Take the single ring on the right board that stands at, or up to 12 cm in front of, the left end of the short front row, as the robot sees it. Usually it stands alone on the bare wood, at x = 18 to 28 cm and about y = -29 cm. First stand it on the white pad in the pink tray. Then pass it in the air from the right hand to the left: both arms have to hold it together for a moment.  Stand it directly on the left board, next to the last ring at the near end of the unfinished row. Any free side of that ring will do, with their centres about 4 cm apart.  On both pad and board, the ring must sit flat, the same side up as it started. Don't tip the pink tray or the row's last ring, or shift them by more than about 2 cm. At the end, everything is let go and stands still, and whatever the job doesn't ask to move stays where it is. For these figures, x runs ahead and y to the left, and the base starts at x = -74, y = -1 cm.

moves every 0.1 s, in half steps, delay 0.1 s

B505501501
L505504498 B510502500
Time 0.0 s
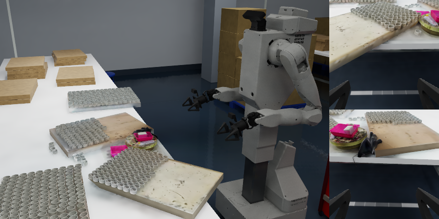C519 R537686784411533467465498594089e689678833 L579688669412536469468502595090e727678727 E500542

L503504497 B514503500
L503504497 B518504500
L503504497 B519505500
L503504499 B520506500
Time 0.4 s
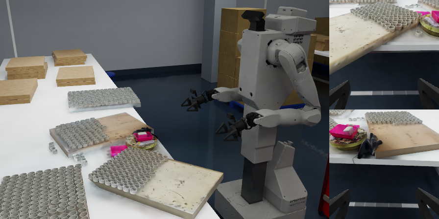C519 R534686783411533467465498594089e686678832 L576688667412536469468502595090e724678725 E500542

B520506500
B520506500
B520505501
B519505500
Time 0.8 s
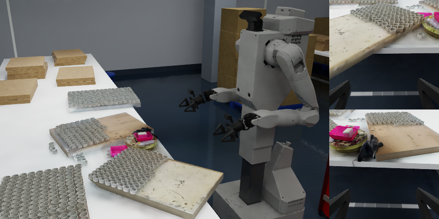C519 R530686780411533467465498594089e682678829 L572688664412536469468502595090e720678723 E500542

B519505500
B519505500
B520506500
B520506500
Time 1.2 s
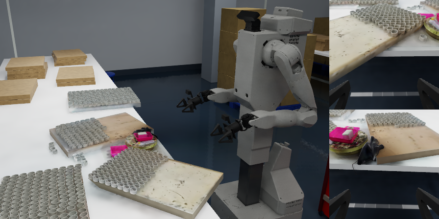C519 R526686778411533467465498594089e678678827 L568688662412536469468502595090e716678720 E500542

B520506500
B520505500
B520505500
B519505500
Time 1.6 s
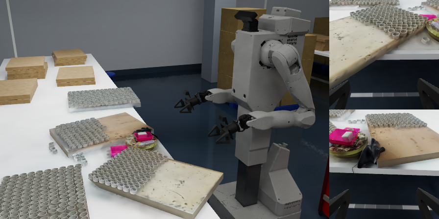C519 R521686775411533467465498594089e673678824 L563688659412536469468502595090e712678717 E500542

B519505500
B519506500
B520506500
B520506500
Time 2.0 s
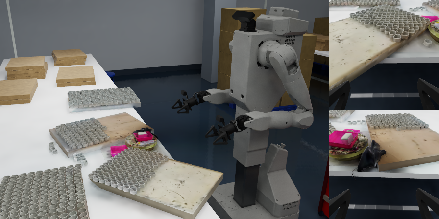C519 R517686772411533467465498594089e669678821 L559688656412536469468502595090e707678715 E500542

B520505500
B520505500
B520505500
B519505500
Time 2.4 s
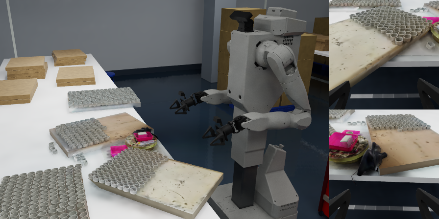C519 R514686770411533467465498594089e665678819 L556688654412536469468502595090e704678712 E500542

B519506500
B519506500
B520506500
B520505500
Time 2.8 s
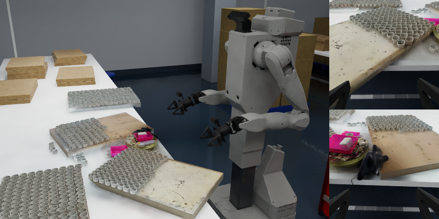C519 R509686767411533467465498594089e661678816 L551688651412536469468502595090e699678710 E500542

B520505500
B520505500
B519505500
B519506500
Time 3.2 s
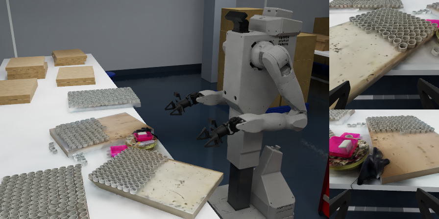C519 R505686764411533467465498594089e657678813 L547688648412536469468502595090e695678707 E500542

B519506500
B520506500
B520505500
B520505500
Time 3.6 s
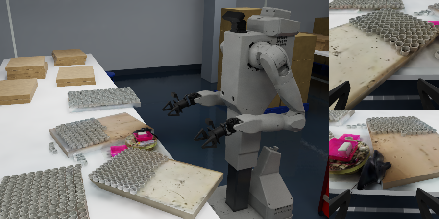C519 R501686762411533467465498594089e653678811 L543688646412536469468502595090e691678705 E500542

B520505500
B520505500
B520506500
B520506500
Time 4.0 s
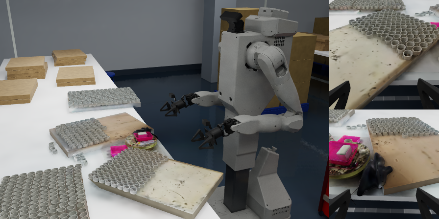C519 R497686759411533467465498594089e648678808 L539688643412536469468502595090e687678702 E500542

B519506500
B519505500
B519505500
B520505500
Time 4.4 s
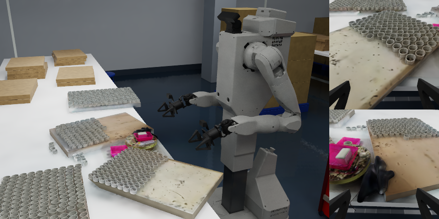C519 R493686757411533467465498594089e645678806 L535688641412536469468502595090e683678699 E500542

B520505500
B520506500
B520506500
B519506500
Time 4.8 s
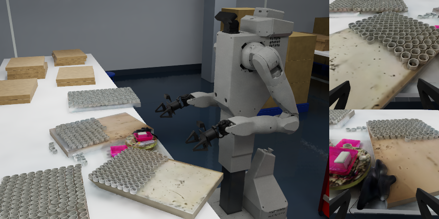C519 R489686754411533467465498594089e641678803 L531688638412536469468502595090e679678697 E500542

B519505500
B519505500
B520505500
B520505500
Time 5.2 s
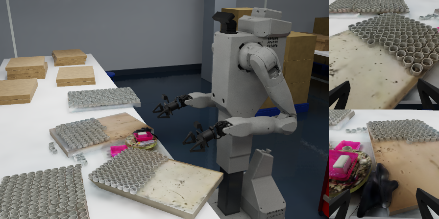C519 R484686751411533467465498594089e636678800 L526688635412536469468502595090e674678694 E500542

B520506500
B520506500
B520506500
B520505500
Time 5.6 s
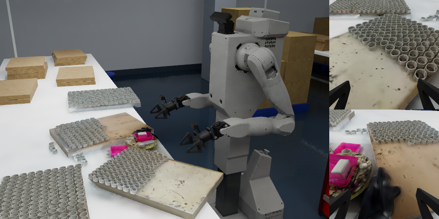C519 R481686749411533467465498594089e632678798 L523688633412536469468502595090e671678692 E500542

B520505500
B519505500
B519505500
B519506500
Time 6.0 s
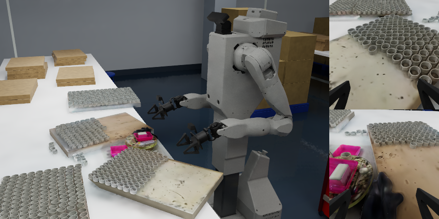C519 R476686746411533467465498594089e628678795 L518688630412536469468502595090e667678689 E500542

B519506500
B520506500
B520505500
B520505500
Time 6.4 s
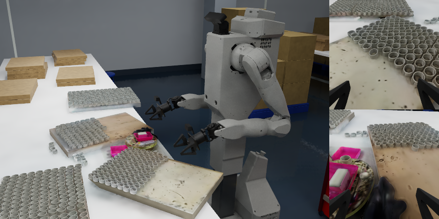C519 R472686744411533467465498594089e624678793 L514688628412536469468502595090e662678686 E500542

B520505500
B520505500
B520506500
B520506500
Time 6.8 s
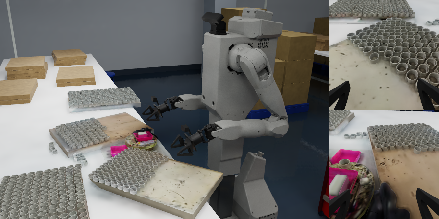C519 R468686741411533467465498594089e620678790 L510688625412536469468502595090e658678684 E500542

B514505500
B510503500
B505502500
hold
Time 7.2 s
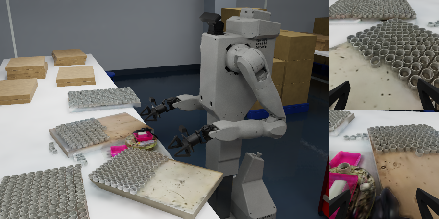C519 R465686739411533467465498594089e617678788 L507688623412536469468502595090e656678682 E500542

hold
hold
R471502509499508496460
R441504515502516490460
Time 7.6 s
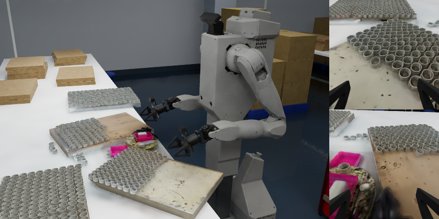C519 R465686739412535468465499594076e615679787 L507688623412536469468502595090e655678682 E500542

R435500515501516492472
R435494510498516495493
R431500515499518491500e430524470
R434510517500518489500e428520476
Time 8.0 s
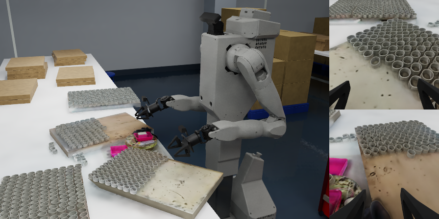C519 R452688744411541480479500598048e604684780 L507688623412536469468502595090e655678682 E500542

R428498512501514492500
R426498516501518492500
R430498517499518491500
R431500509497516490500e422510470
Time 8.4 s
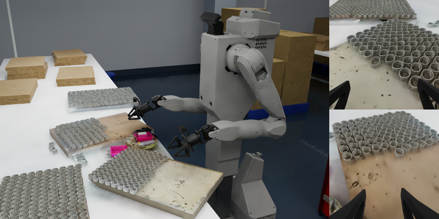C519 R439688748412547492490500600048e590687774 L507688623412536469468502595090e655678682 E500542

R428502510498518489500e415508476
R430502517502516490500
R428498517501518492500
R436502513501518492500
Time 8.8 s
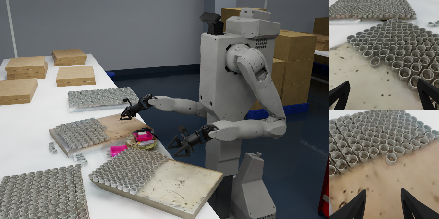C519 R426690751415553502502500600048e576688767 L507688623412536469468502595090e655678682 E500542

R450508503499516491500e437496475
R459508496498506495500e450498508
R465512502
R469516516
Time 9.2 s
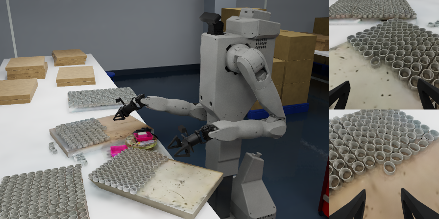C519 R418691751418557506508501600048e566687764 L507688623412536469468502595090e655678682 E500542

R477514511
R480510501e480498527
R481504500e480498533
R482502508
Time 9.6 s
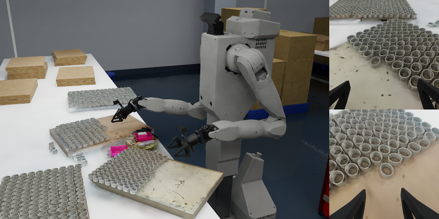C519 R415695750419558505508502600048e563687767 L507688623412536469468502595090e655678682 E500542

R483504513
R485506505
R487504502
R493500502e491498518
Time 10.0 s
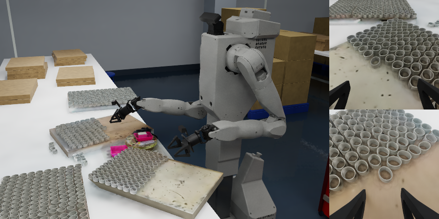C519 R412696753419558507509500600048e561687770 L507688623412536469468502595090e655678682 E500542

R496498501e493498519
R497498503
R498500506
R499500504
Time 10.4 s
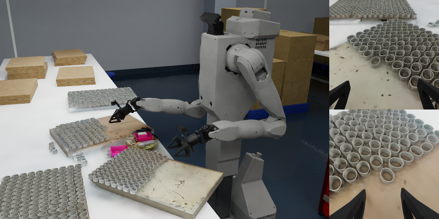C519 R412696752418557506508501600048e559687772 L507688623412536469468502595090e655678682 E500542

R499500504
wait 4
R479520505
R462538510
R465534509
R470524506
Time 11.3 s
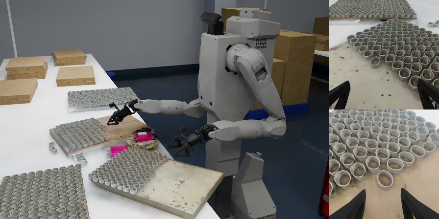C519 R407703754419558507509500600048e556686772 L507688623412536469468502595090e655678682 E500542

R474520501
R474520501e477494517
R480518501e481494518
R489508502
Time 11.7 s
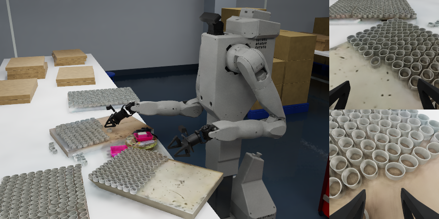C519 R402706754419558506508501600048e552685774 L507688623412536469468502595090e655678682 E500542

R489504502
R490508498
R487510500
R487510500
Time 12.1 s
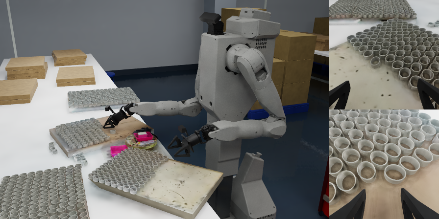C519 R400708755419558507509500600048e550685775 L507688623412536469468502595090e655678682 E500542

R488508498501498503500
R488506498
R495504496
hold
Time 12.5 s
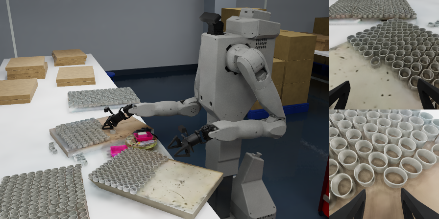C519 R399710756418557507509500600048e549684776 L507688623412536469468502595090e655678682 E500542

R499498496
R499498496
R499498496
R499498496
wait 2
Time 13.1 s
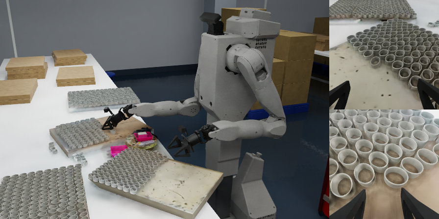C519 R399710755418557507508500600048e549684776 L507688623412536469468502595090e655678682 E500542

hold
R506464500
R511428498
R534430483497494501500
R553458472497486501500
R554492473499486497500
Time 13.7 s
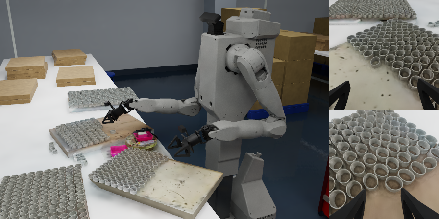C519 R402694753416554503504501600048e551685777 L507688623412536469468502595090e655678682 E500542

R563518474500486494500
R561510478501486496500e542502549
R558500474500484500500e537500556
R536504488503490499500
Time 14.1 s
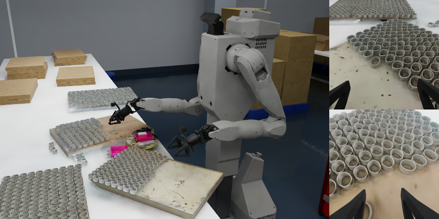C519 R415697745418557493492501600048e559686783 L507688623412536469468502595090e655678682 E500542

R528504499503494499500
R529504491501494498500
R530502487500492500500e515496535
R527506489499492497500e512494538
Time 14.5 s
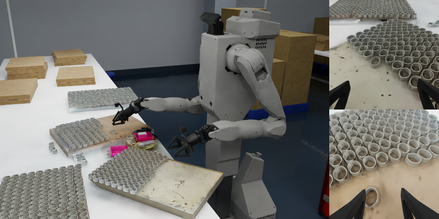C519 R419697743418556490488501599048e562686788 L507688623412536469468502595090e655678682 E500542

R522506497
R515500505502498501500
R517500495e506494525
R517504493501496498500e504494531
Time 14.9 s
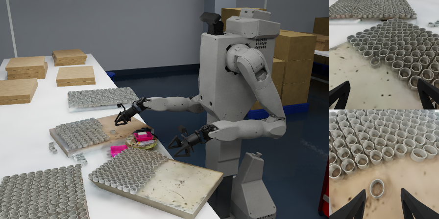C519 R422697742419557487485501599048e563685792 L507688623412536469468502595090e655678682 E500542

R516504497501496498500
R509500503
R508502501
R506504500e500496513
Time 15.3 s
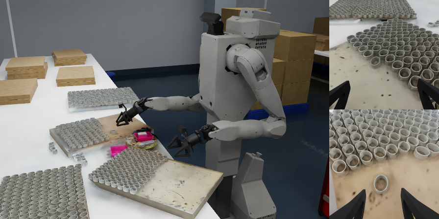C519 R424697741419557486484500599048e564684796 L507688623412536469468502595090e655678682 E500542

R504504499e500496513
hold
hold
hold
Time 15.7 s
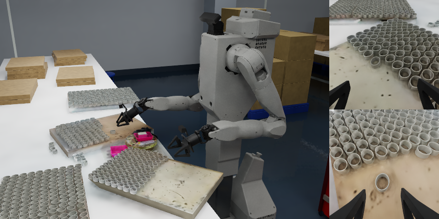C519 R424698741419557486483501599048e563684796 L507688623412536469468502595090e655678682 E500542

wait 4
R486518497
R473532492
R470540494
R470526494e470494506
R482510498e478492513
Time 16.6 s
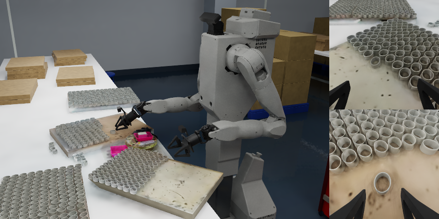C519 R421705740420558486484501599048e561684796 L507688623412536469468502595090e655678682 E500542

R483508500
R482510504
R483512500
R487512495
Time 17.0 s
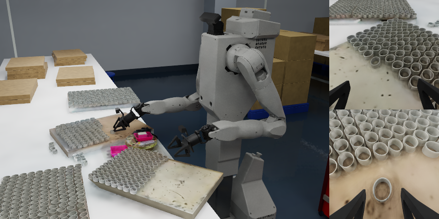C519 R418707740419558486484501599048e558683797 L507688623412536469468502595090e655678682 E500542

R487510495
R487510495
R488510498
R491506497e488496509
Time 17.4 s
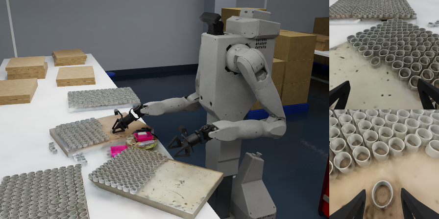C519 R416709739419558486484501599048e556683797 L507688623412536469468502595090e655678682 E500542

R494502498e490496509
R496498501
R494496504
R495498502
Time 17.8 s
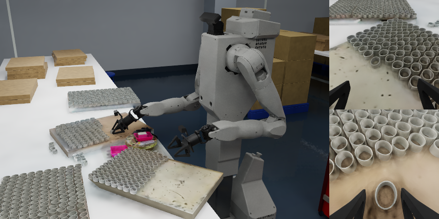C519 R416710738419558486483501599048e555683797 L507688623412536469468502595090e655678682 E500542

hold
hold
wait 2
R500500500502498501495
R500500500502498501495
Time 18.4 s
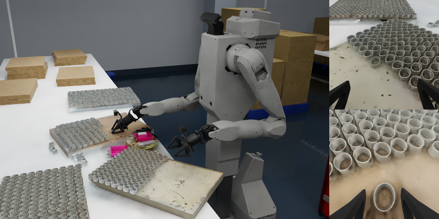C519 R416710739419557486483501599046e555683797 L507688623412536469468502595090e655678682 E500542

R500498500500500500490
R500498500500500500490
R501500498500500500490
R501500498499500502490
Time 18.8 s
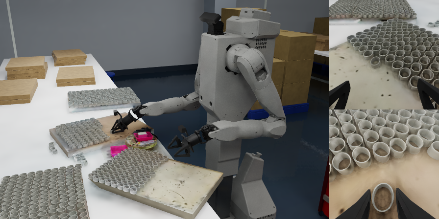C519 R416710739419557486483500599031e555682798 L507688623412536469468502595090e655678682 E500542

R501500498500500500490
R502500501500500500490
R502500501500500500495
R500500500500500500495
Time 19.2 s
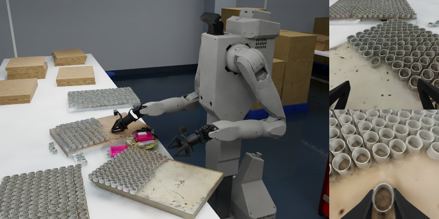C519 R415709739419557486483500599027e555682798 L507688623412536469468502595090e655678682 E500542

R507460498500500500495
R511418498500500500505
R527396491497496501500
R538404484497494503500
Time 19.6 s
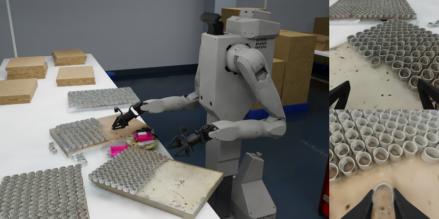C519 R417697739419557486483500598027e556682800 L507688623412536469468502595090e655678682 E500542

R545446482499480502500
R546488485501468498500e494464600
R547510498503462497500e486448627
R547502506506460502500e487440631
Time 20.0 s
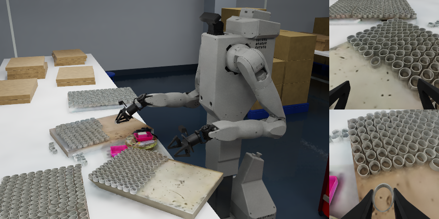C519 R426692734423557472467502594027e556678809 L507688623412536469468502595090e655678682 E500542

R556498497504456501500e489436624
R566502488504454501500e488432615
R567506490504456499500e488430604
R564504493504456501500e485430595
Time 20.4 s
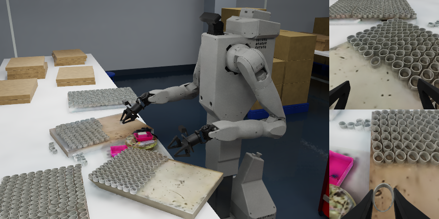C519 R436691731433557452442500582027e553668828 L507688623412536469468502595090e655678682 E500542

R560502494502458501500
R555504496504462501500
R530502500504478501500
R529502496502480501500
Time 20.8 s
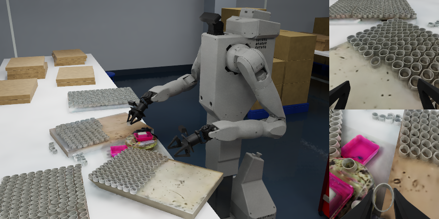C519 R446692729447557437424500564027e551658841 L507688623412536469468502595090e655678682 E500542

R532500493500478500500
R537502492502476501500
R516500502504486501500
R513498498502488501500
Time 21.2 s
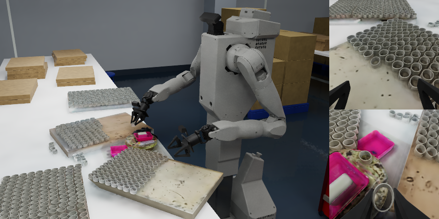C519 R452692728455557431416499554027e549653845 L507688623412536469468502595090e655678682 E500542

R517498495500488500500
R518500496500488500500
R513498498499490502500
R514496497499488502500
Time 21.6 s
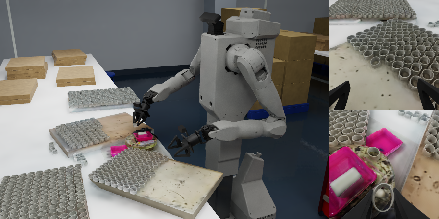C519 R455693727461557428412500548027e548651847 L507688623412536469468502595090e655678682 E500542

R516498497502488501500
R511498498502490501500
R503496499
hold
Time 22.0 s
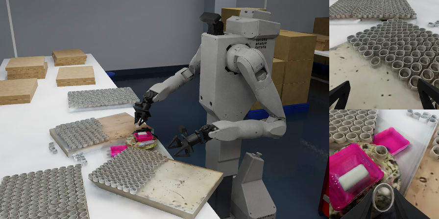C519 R457693726465557426409500542027e547649848 L507688623412536469468502595089e655678682 E500542

hold
hold
R516498474
R528498453
R525496454
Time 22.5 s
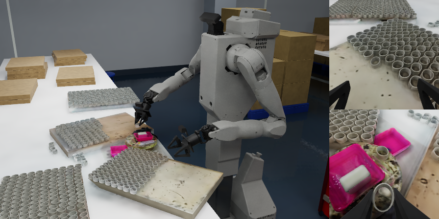C519 R459693723465558427409498542027e547650847 L507688623412536469468502595089e655678682 E500542

R522494457
R515496465498502499500
R514496467
R516502468
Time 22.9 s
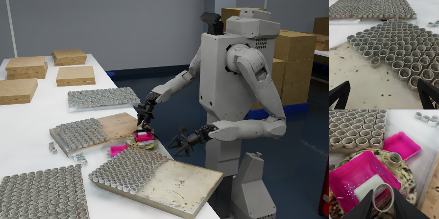C519 R463693716465557426409500542027e547654843 L507688623412536469468502595089e655678682 E500542

R513508475
R504508482
R500506487
R499510491
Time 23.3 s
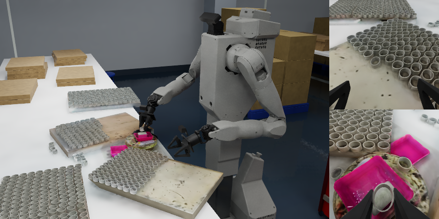C519 R466694712466557425409500541027e548657841 L507688623412536469468502595089e655678682 E500542

R498514495
R497516497
R498512495
R497506497
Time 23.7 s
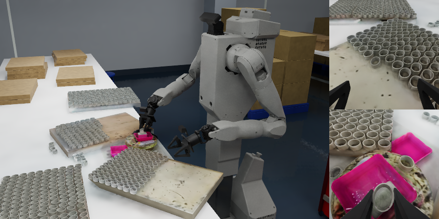C519 R465697712466557425409500541027e548658840 L507688623412536469468502595089e655678682 E500542

hold
hold
hold
R501500498500502500518
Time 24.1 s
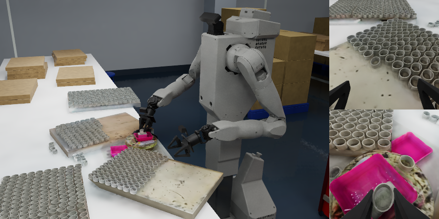C519 R465697711466557425409500541027e548658839 L507688623412536469468502595089e655678682 E500542

R500500500500502500518
R500500500500500500513
hold
hold
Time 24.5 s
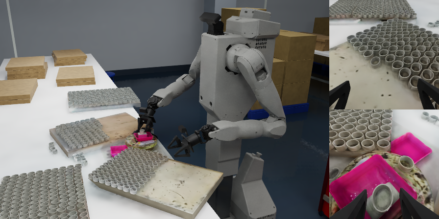C519 R465697711465557425409500542045e548659839 L507688623412536469468502595089e655678682 E500542

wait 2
R504500506
R507498511
R505496510500502500500
R504498508
R504500501
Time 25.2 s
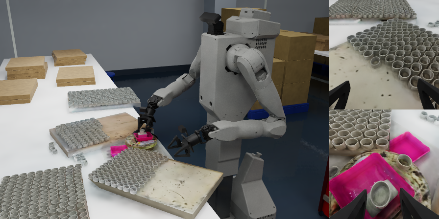C519 R465697713465557426410499543045e549658840 L507688623412536469468502595089e655678682 E500542

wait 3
R503504499
R505506498
R503504499
R503504499
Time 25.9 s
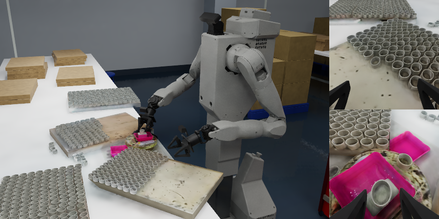C519 R466697713465557426410500543045e549658840 L507688623412536469468502595089e655678682 E500542

hold
hold
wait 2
R500500500500500500495 L502500501500500500460
R500500500500500500495 L502500501500500500460
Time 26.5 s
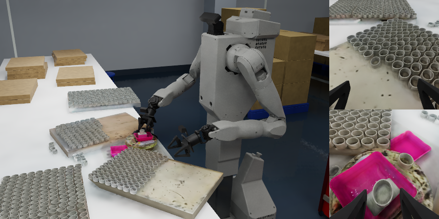C519 R466697713465557426410500543043e549658840 L507688623412536469468502595076e655678682 E500542

R500500500500500500490 L500500500500500500465
R500498500500500500490 L500500500500500500485
R500500500500500500490
R500500500500500500490
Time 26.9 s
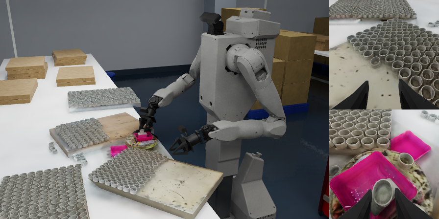C519 R466697713465557426410500543028e549658840 L507688623412536469468502595040e655678682 E500542

R500500500500500500490
R500500500500500500490
R500500500500500500495
R500498500500500500495
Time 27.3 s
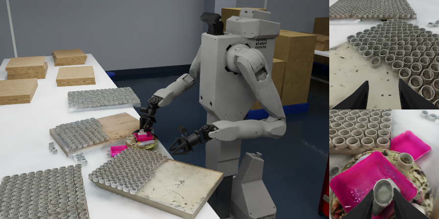C519 R466697713465557426410500543027e549658840 L507688623412536469468502595040e656678681 E500542

R505472487500500500495 L504504495499512497500
R511446474500500500505 L509506488499526496500
R514440467 L511506481496526492500
R516456450497494501500 L513510475495526492500
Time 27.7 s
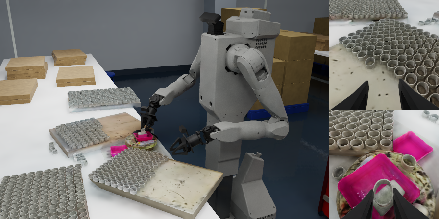C519 R469691709465558426409500542027e548659839 L508688621409537480480503598040e658677673 E500542

R521476437500490500500 L509512486498532493500
R519486447498490499500 L509510486498524495500
R518488445497484501500 L509506476496520494500
R517496440499476502500 L509508488498526495500
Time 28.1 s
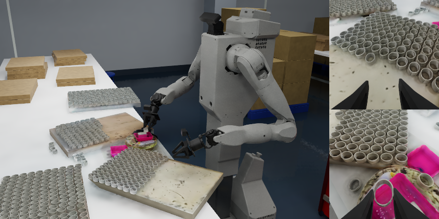C519 R474689699471557423407500536027e544662833 L510690619409541496497504600040e662675657 E500542

R519500435500474500500 L509508488498528495500
R513494435497478501500 L509508476496524494500
R516494431497476503500 L507506479498526495500
R521498429499474502500 L508506484498526495500
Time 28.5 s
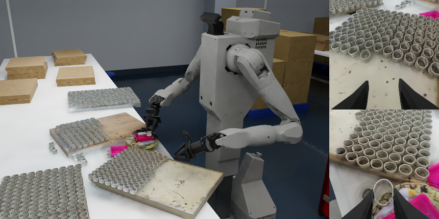C519 R480691686486558420402500518027e537664826 L512692619412545514518503598040e664671644 E500542

R521498429499476502500 L508504477496524494500
R517494430497476501500 L507504481496526494500
R519496430497476501500 L505504481498526495500
R519498430499474502500 L506502479498526495500
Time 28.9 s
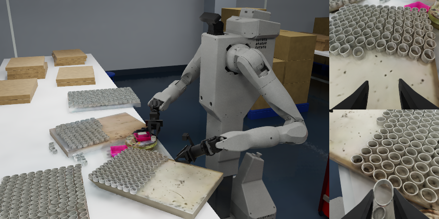C519 R486692673501558418400501500027e529665817 L514694616418549529535503593040e663666631 E500542

R520496426499474502500 L506504479496526494500
R518494428497476501500 L506504479495526496500
R518494426497476501500 L505502481497526497500
R522498427497474501500 L505504487498526495500
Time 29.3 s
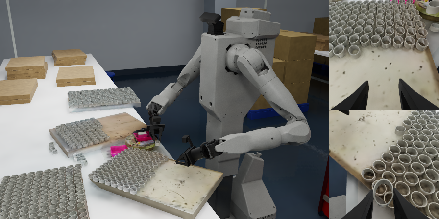C519 R492694658517557420402501479027e521666804 L516695613427552545554503584040e660661617 E500542

R522498427499474502500 L505506487498526495500
R520496426497476501500 L501502485498526495500
R520494426497476501500 L501502485498526495500
R522498427499476502500 L500500487498526495500
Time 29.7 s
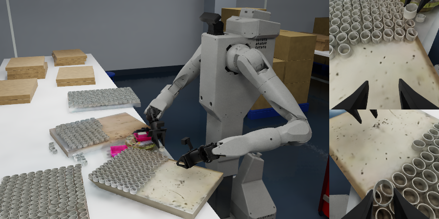C519 R497695647529557423406500465027e515666792 L517697612438555555567501574040e656657609 E500542

R525498426500474500500 L489502500497522497500
R525496426498474499500 L477504511498516499500
R521494431497476501500 L474504518500512500500
R511494453499486502500 L481500510500508500500
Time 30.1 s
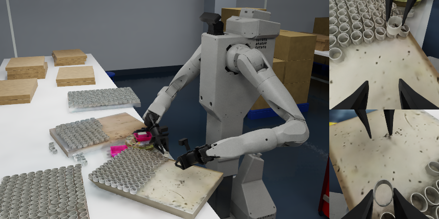C519 R503696634542557430414500449027e510665778 L515698614446556563576500565040e651656603 E500542

R509494463499488502500e496498452 L492498499
R510498467500488500500e497498456 L497498497
R507504469500490500500
R511498470500490500500
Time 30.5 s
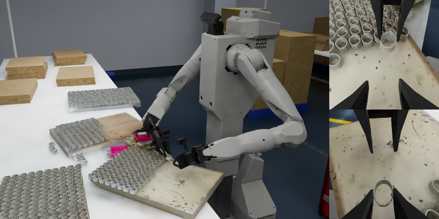C519 R505697628547557433418500442027e509664769 L514698614447556563577500564040e648656603 E500542

R507494475500490500500
R503494480500492500500
R502498484
R503498486500496500500
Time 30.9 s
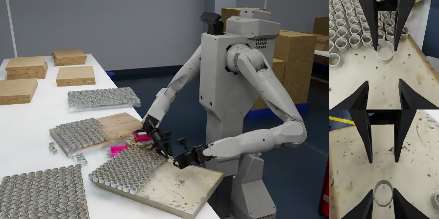C519 R507697624551557435421500438027e508663764 L514698614447557563577500564040e648656603 E500542

R505500485500494500500
R505498485500494500500
R502496490
R499496496
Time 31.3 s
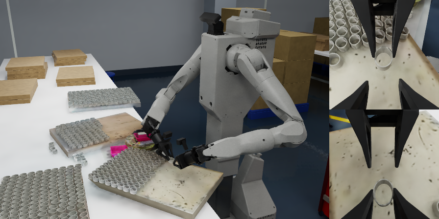C519 R508697621553557437423500436027e508663761 L514698614447557563577500564040e648656603 E500542

hold
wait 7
L492500510
L486502516
L482500519
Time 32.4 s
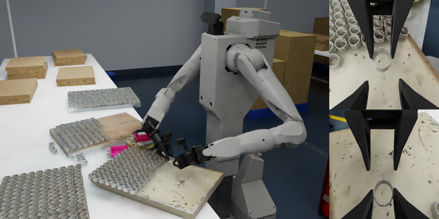C519 R508697621553557437423500436027e508663760 L513698616448557564578500563040e648657603 E500542

L484498514
L488500510
L488500510
L487500512
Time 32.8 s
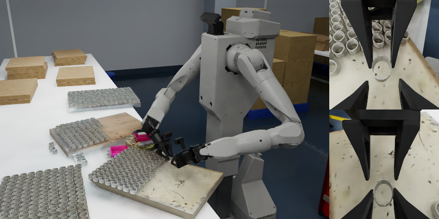C519 R508697621553557437423500436027e508663760 L511699618448557564578500563040e645658603 E500542

L487500512
L491498507
L494498504
hold
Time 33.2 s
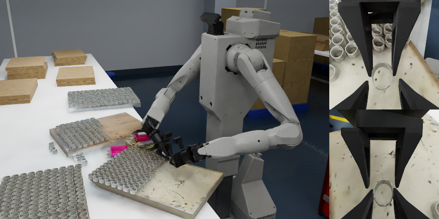C519 R508697621553557437423500436027e508662760 L509699619448557564578500563040e644659604 E500542

hold
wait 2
L499500502500500500495
L500498500500500500495
L500500500500500500490
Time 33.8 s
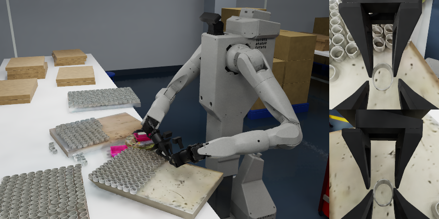C519 R508697621553557437423500436027e508662760 L509699620448557564577500563033e644659604 E500542

L500498500500500500490
L500498500500500500490
L500500500500500500490
L500500500500500500495
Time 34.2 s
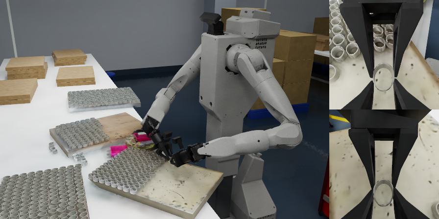C519 R508697621553557437424500436027e508662760 L509699620447557564577500563026e644659604 E500542

L500500500500500500495
L500500500500500500495
L500498500500500500505
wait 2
R500500500500500500514
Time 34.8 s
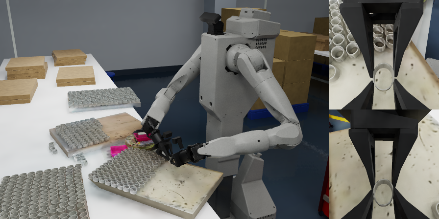C519 R508697621553557437424500436027e508662760 L509699620447557564577500564026e644659604 E500542

R500500500500500500514
R500500500500500500511
hold
hold
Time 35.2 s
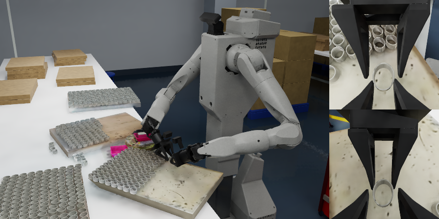C519 R508697621553557437424500436040e507662761 L509698620447557564577500563026e644659604 E500542

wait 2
R488494517
R474490531
R462488546
R451484553
R458482557 L492504497500484500500
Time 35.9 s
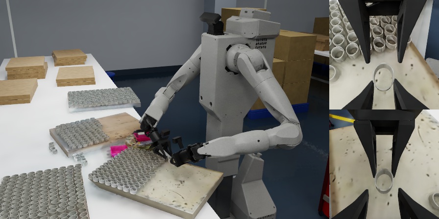C519 R503695628553557437424500436040e506661766 L509698620447557564577500563026e645660605 E500542

R469480557 L484508496500470500500
R479484552500508500500 L484512503502466501500
R482486544500516500500 L486516510503468499500
R486486544500522500500 L483514507503466499500
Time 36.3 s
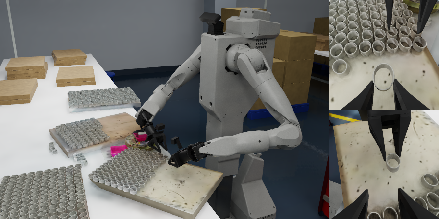C519 R496689636549557434420498440040e505660775 L505700619435557550561500579026e647664611 E500542

R495494549501520498500 L480508501502466501500
R497494554501520498500 L482508502501466503500
R493490555501522498500 L484510503502466501500
R492486557501520498500 L483512505502464501500
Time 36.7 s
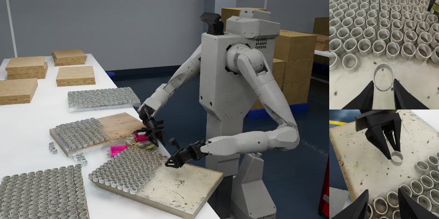C519 R495686645537556426411498454040e509662788 L500702617423557530537501593026e648671625 E500542

R494488557503520499500 L482510504502464501500
R496490554503518499500e535512555 L482506504502468501500
R498492546500516500500e536512547 L486504503502474501500
R502498537500514500500 L487504500502478501500
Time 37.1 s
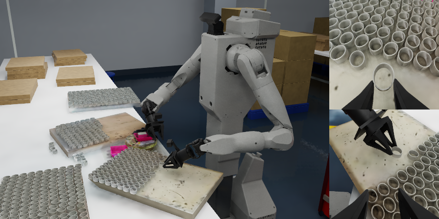C519 R492683653528556422407498464040e513663796 L497704617419557515519500598026e647676635 E500542

R508504524503506499500 L492500499502488501500
R503500520503506499500 L494500500500490500500
R496494518501506498500 L494500498497488501500
R495490519498508499500 L494500500499488502500
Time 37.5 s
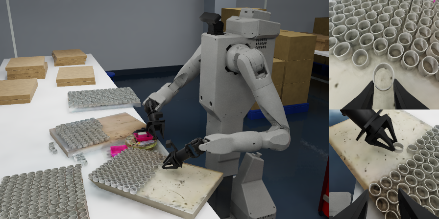C519 R492682657524556421405498469040e516664801 L496705617418557507509501600026e645679642 E500542

R497498520500506500500 L492502504502490501500
R503502520503506499500 L494502500502490501500
R501500520503506499500 L494500500500490500500
R501496515 L494498500500492500500
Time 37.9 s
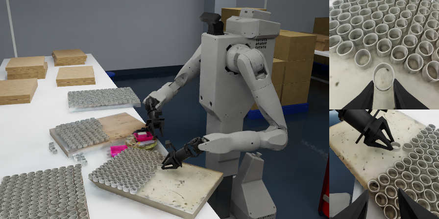C519 R492682659522557421404498472040e517664803 L495706617418557502503500600026e644680646 E500542

R498498510 L494498500
R500502506 L496496501
R501500504
R501500504
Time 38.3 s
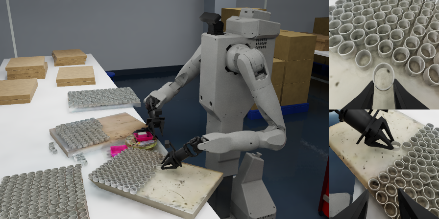C519 R492682660521557421404498473040e518664805 L495706617418557501501500600026e643681648 E500542

R501500504
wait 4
L489508500
L483516500
L479518499
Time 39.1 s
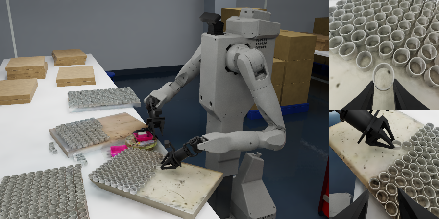C519 R492682661521557421404498473040e518664805 L493706616418557500500500600026e642681648 E500542

L483516500
L489510500
L493510502
L495512502
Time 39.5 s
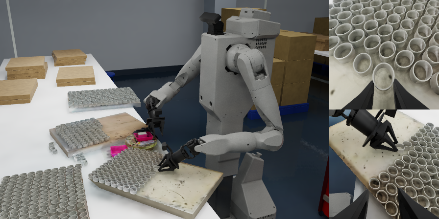C519 R492682661521557421404498473040e518664805 L491709616418557500500500600026e640682648 E500542

L496518501
L496516501
L497512501
L497506501
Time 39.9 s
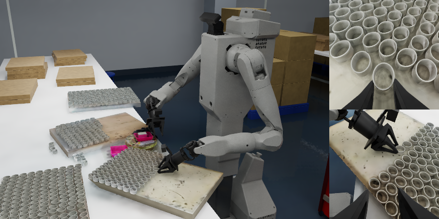C519 R492682661521557421404498473040e518664805 L490711616418557500500500600026e639682648 E500542

hold
hold
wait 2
L499502502502500501514
L499502502502500501511
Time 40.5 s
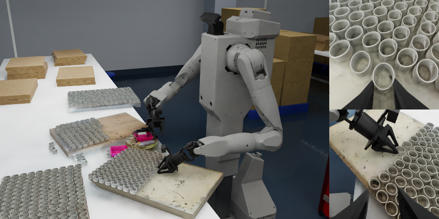C519 R492682661521557421404498473040e518664805 L490712616418557500500500600029e639682648 E500542

L500500500500500500508
hold
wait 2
L518488502
L535476502501500503500
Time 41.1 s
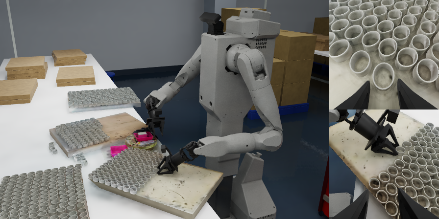C519 R492682661521557421404498473040e518664805 L491710617417556500500500600037e642682649 E500542

L551456501
L563450497
L564436500
L561424501
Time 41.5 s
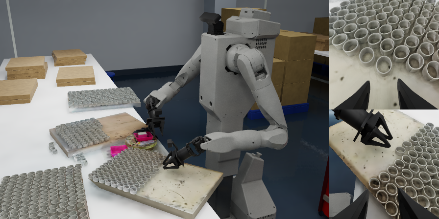C519 R492682661521557421404498473040e518664805 L500700616417555500500500600037e648680649 E500542

L538454501
L516486502
L504506501
L502504501
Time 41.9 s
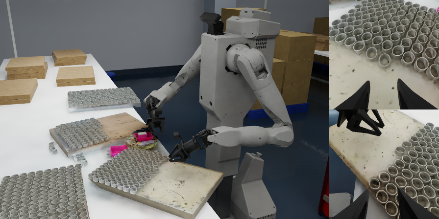C519 R492682661521557421404498473040e518664805 L505694616417555500500501600037e653678649 E500542

hold
hold
hold
hold
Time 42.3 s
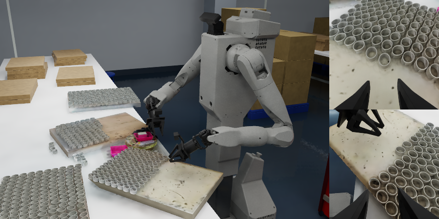C519 R492682661521557421404498473040e518664805 L505694616417555500500500600037e653678649 E500542

hold
hold
hold
hold
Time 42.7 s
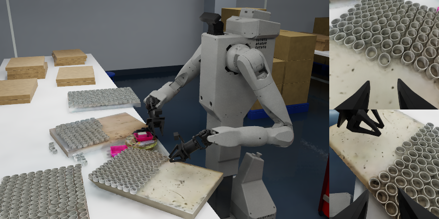C519 R492682661521557421404498473040e518664805 L505694616417555500500500600037e653678649 E500542

hold
hold
hold
hold
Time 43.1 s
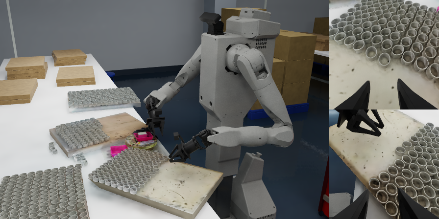C519 R492682661521557421404498473040e518664805 L505694616417555500500500600037e653678649 E500542

done
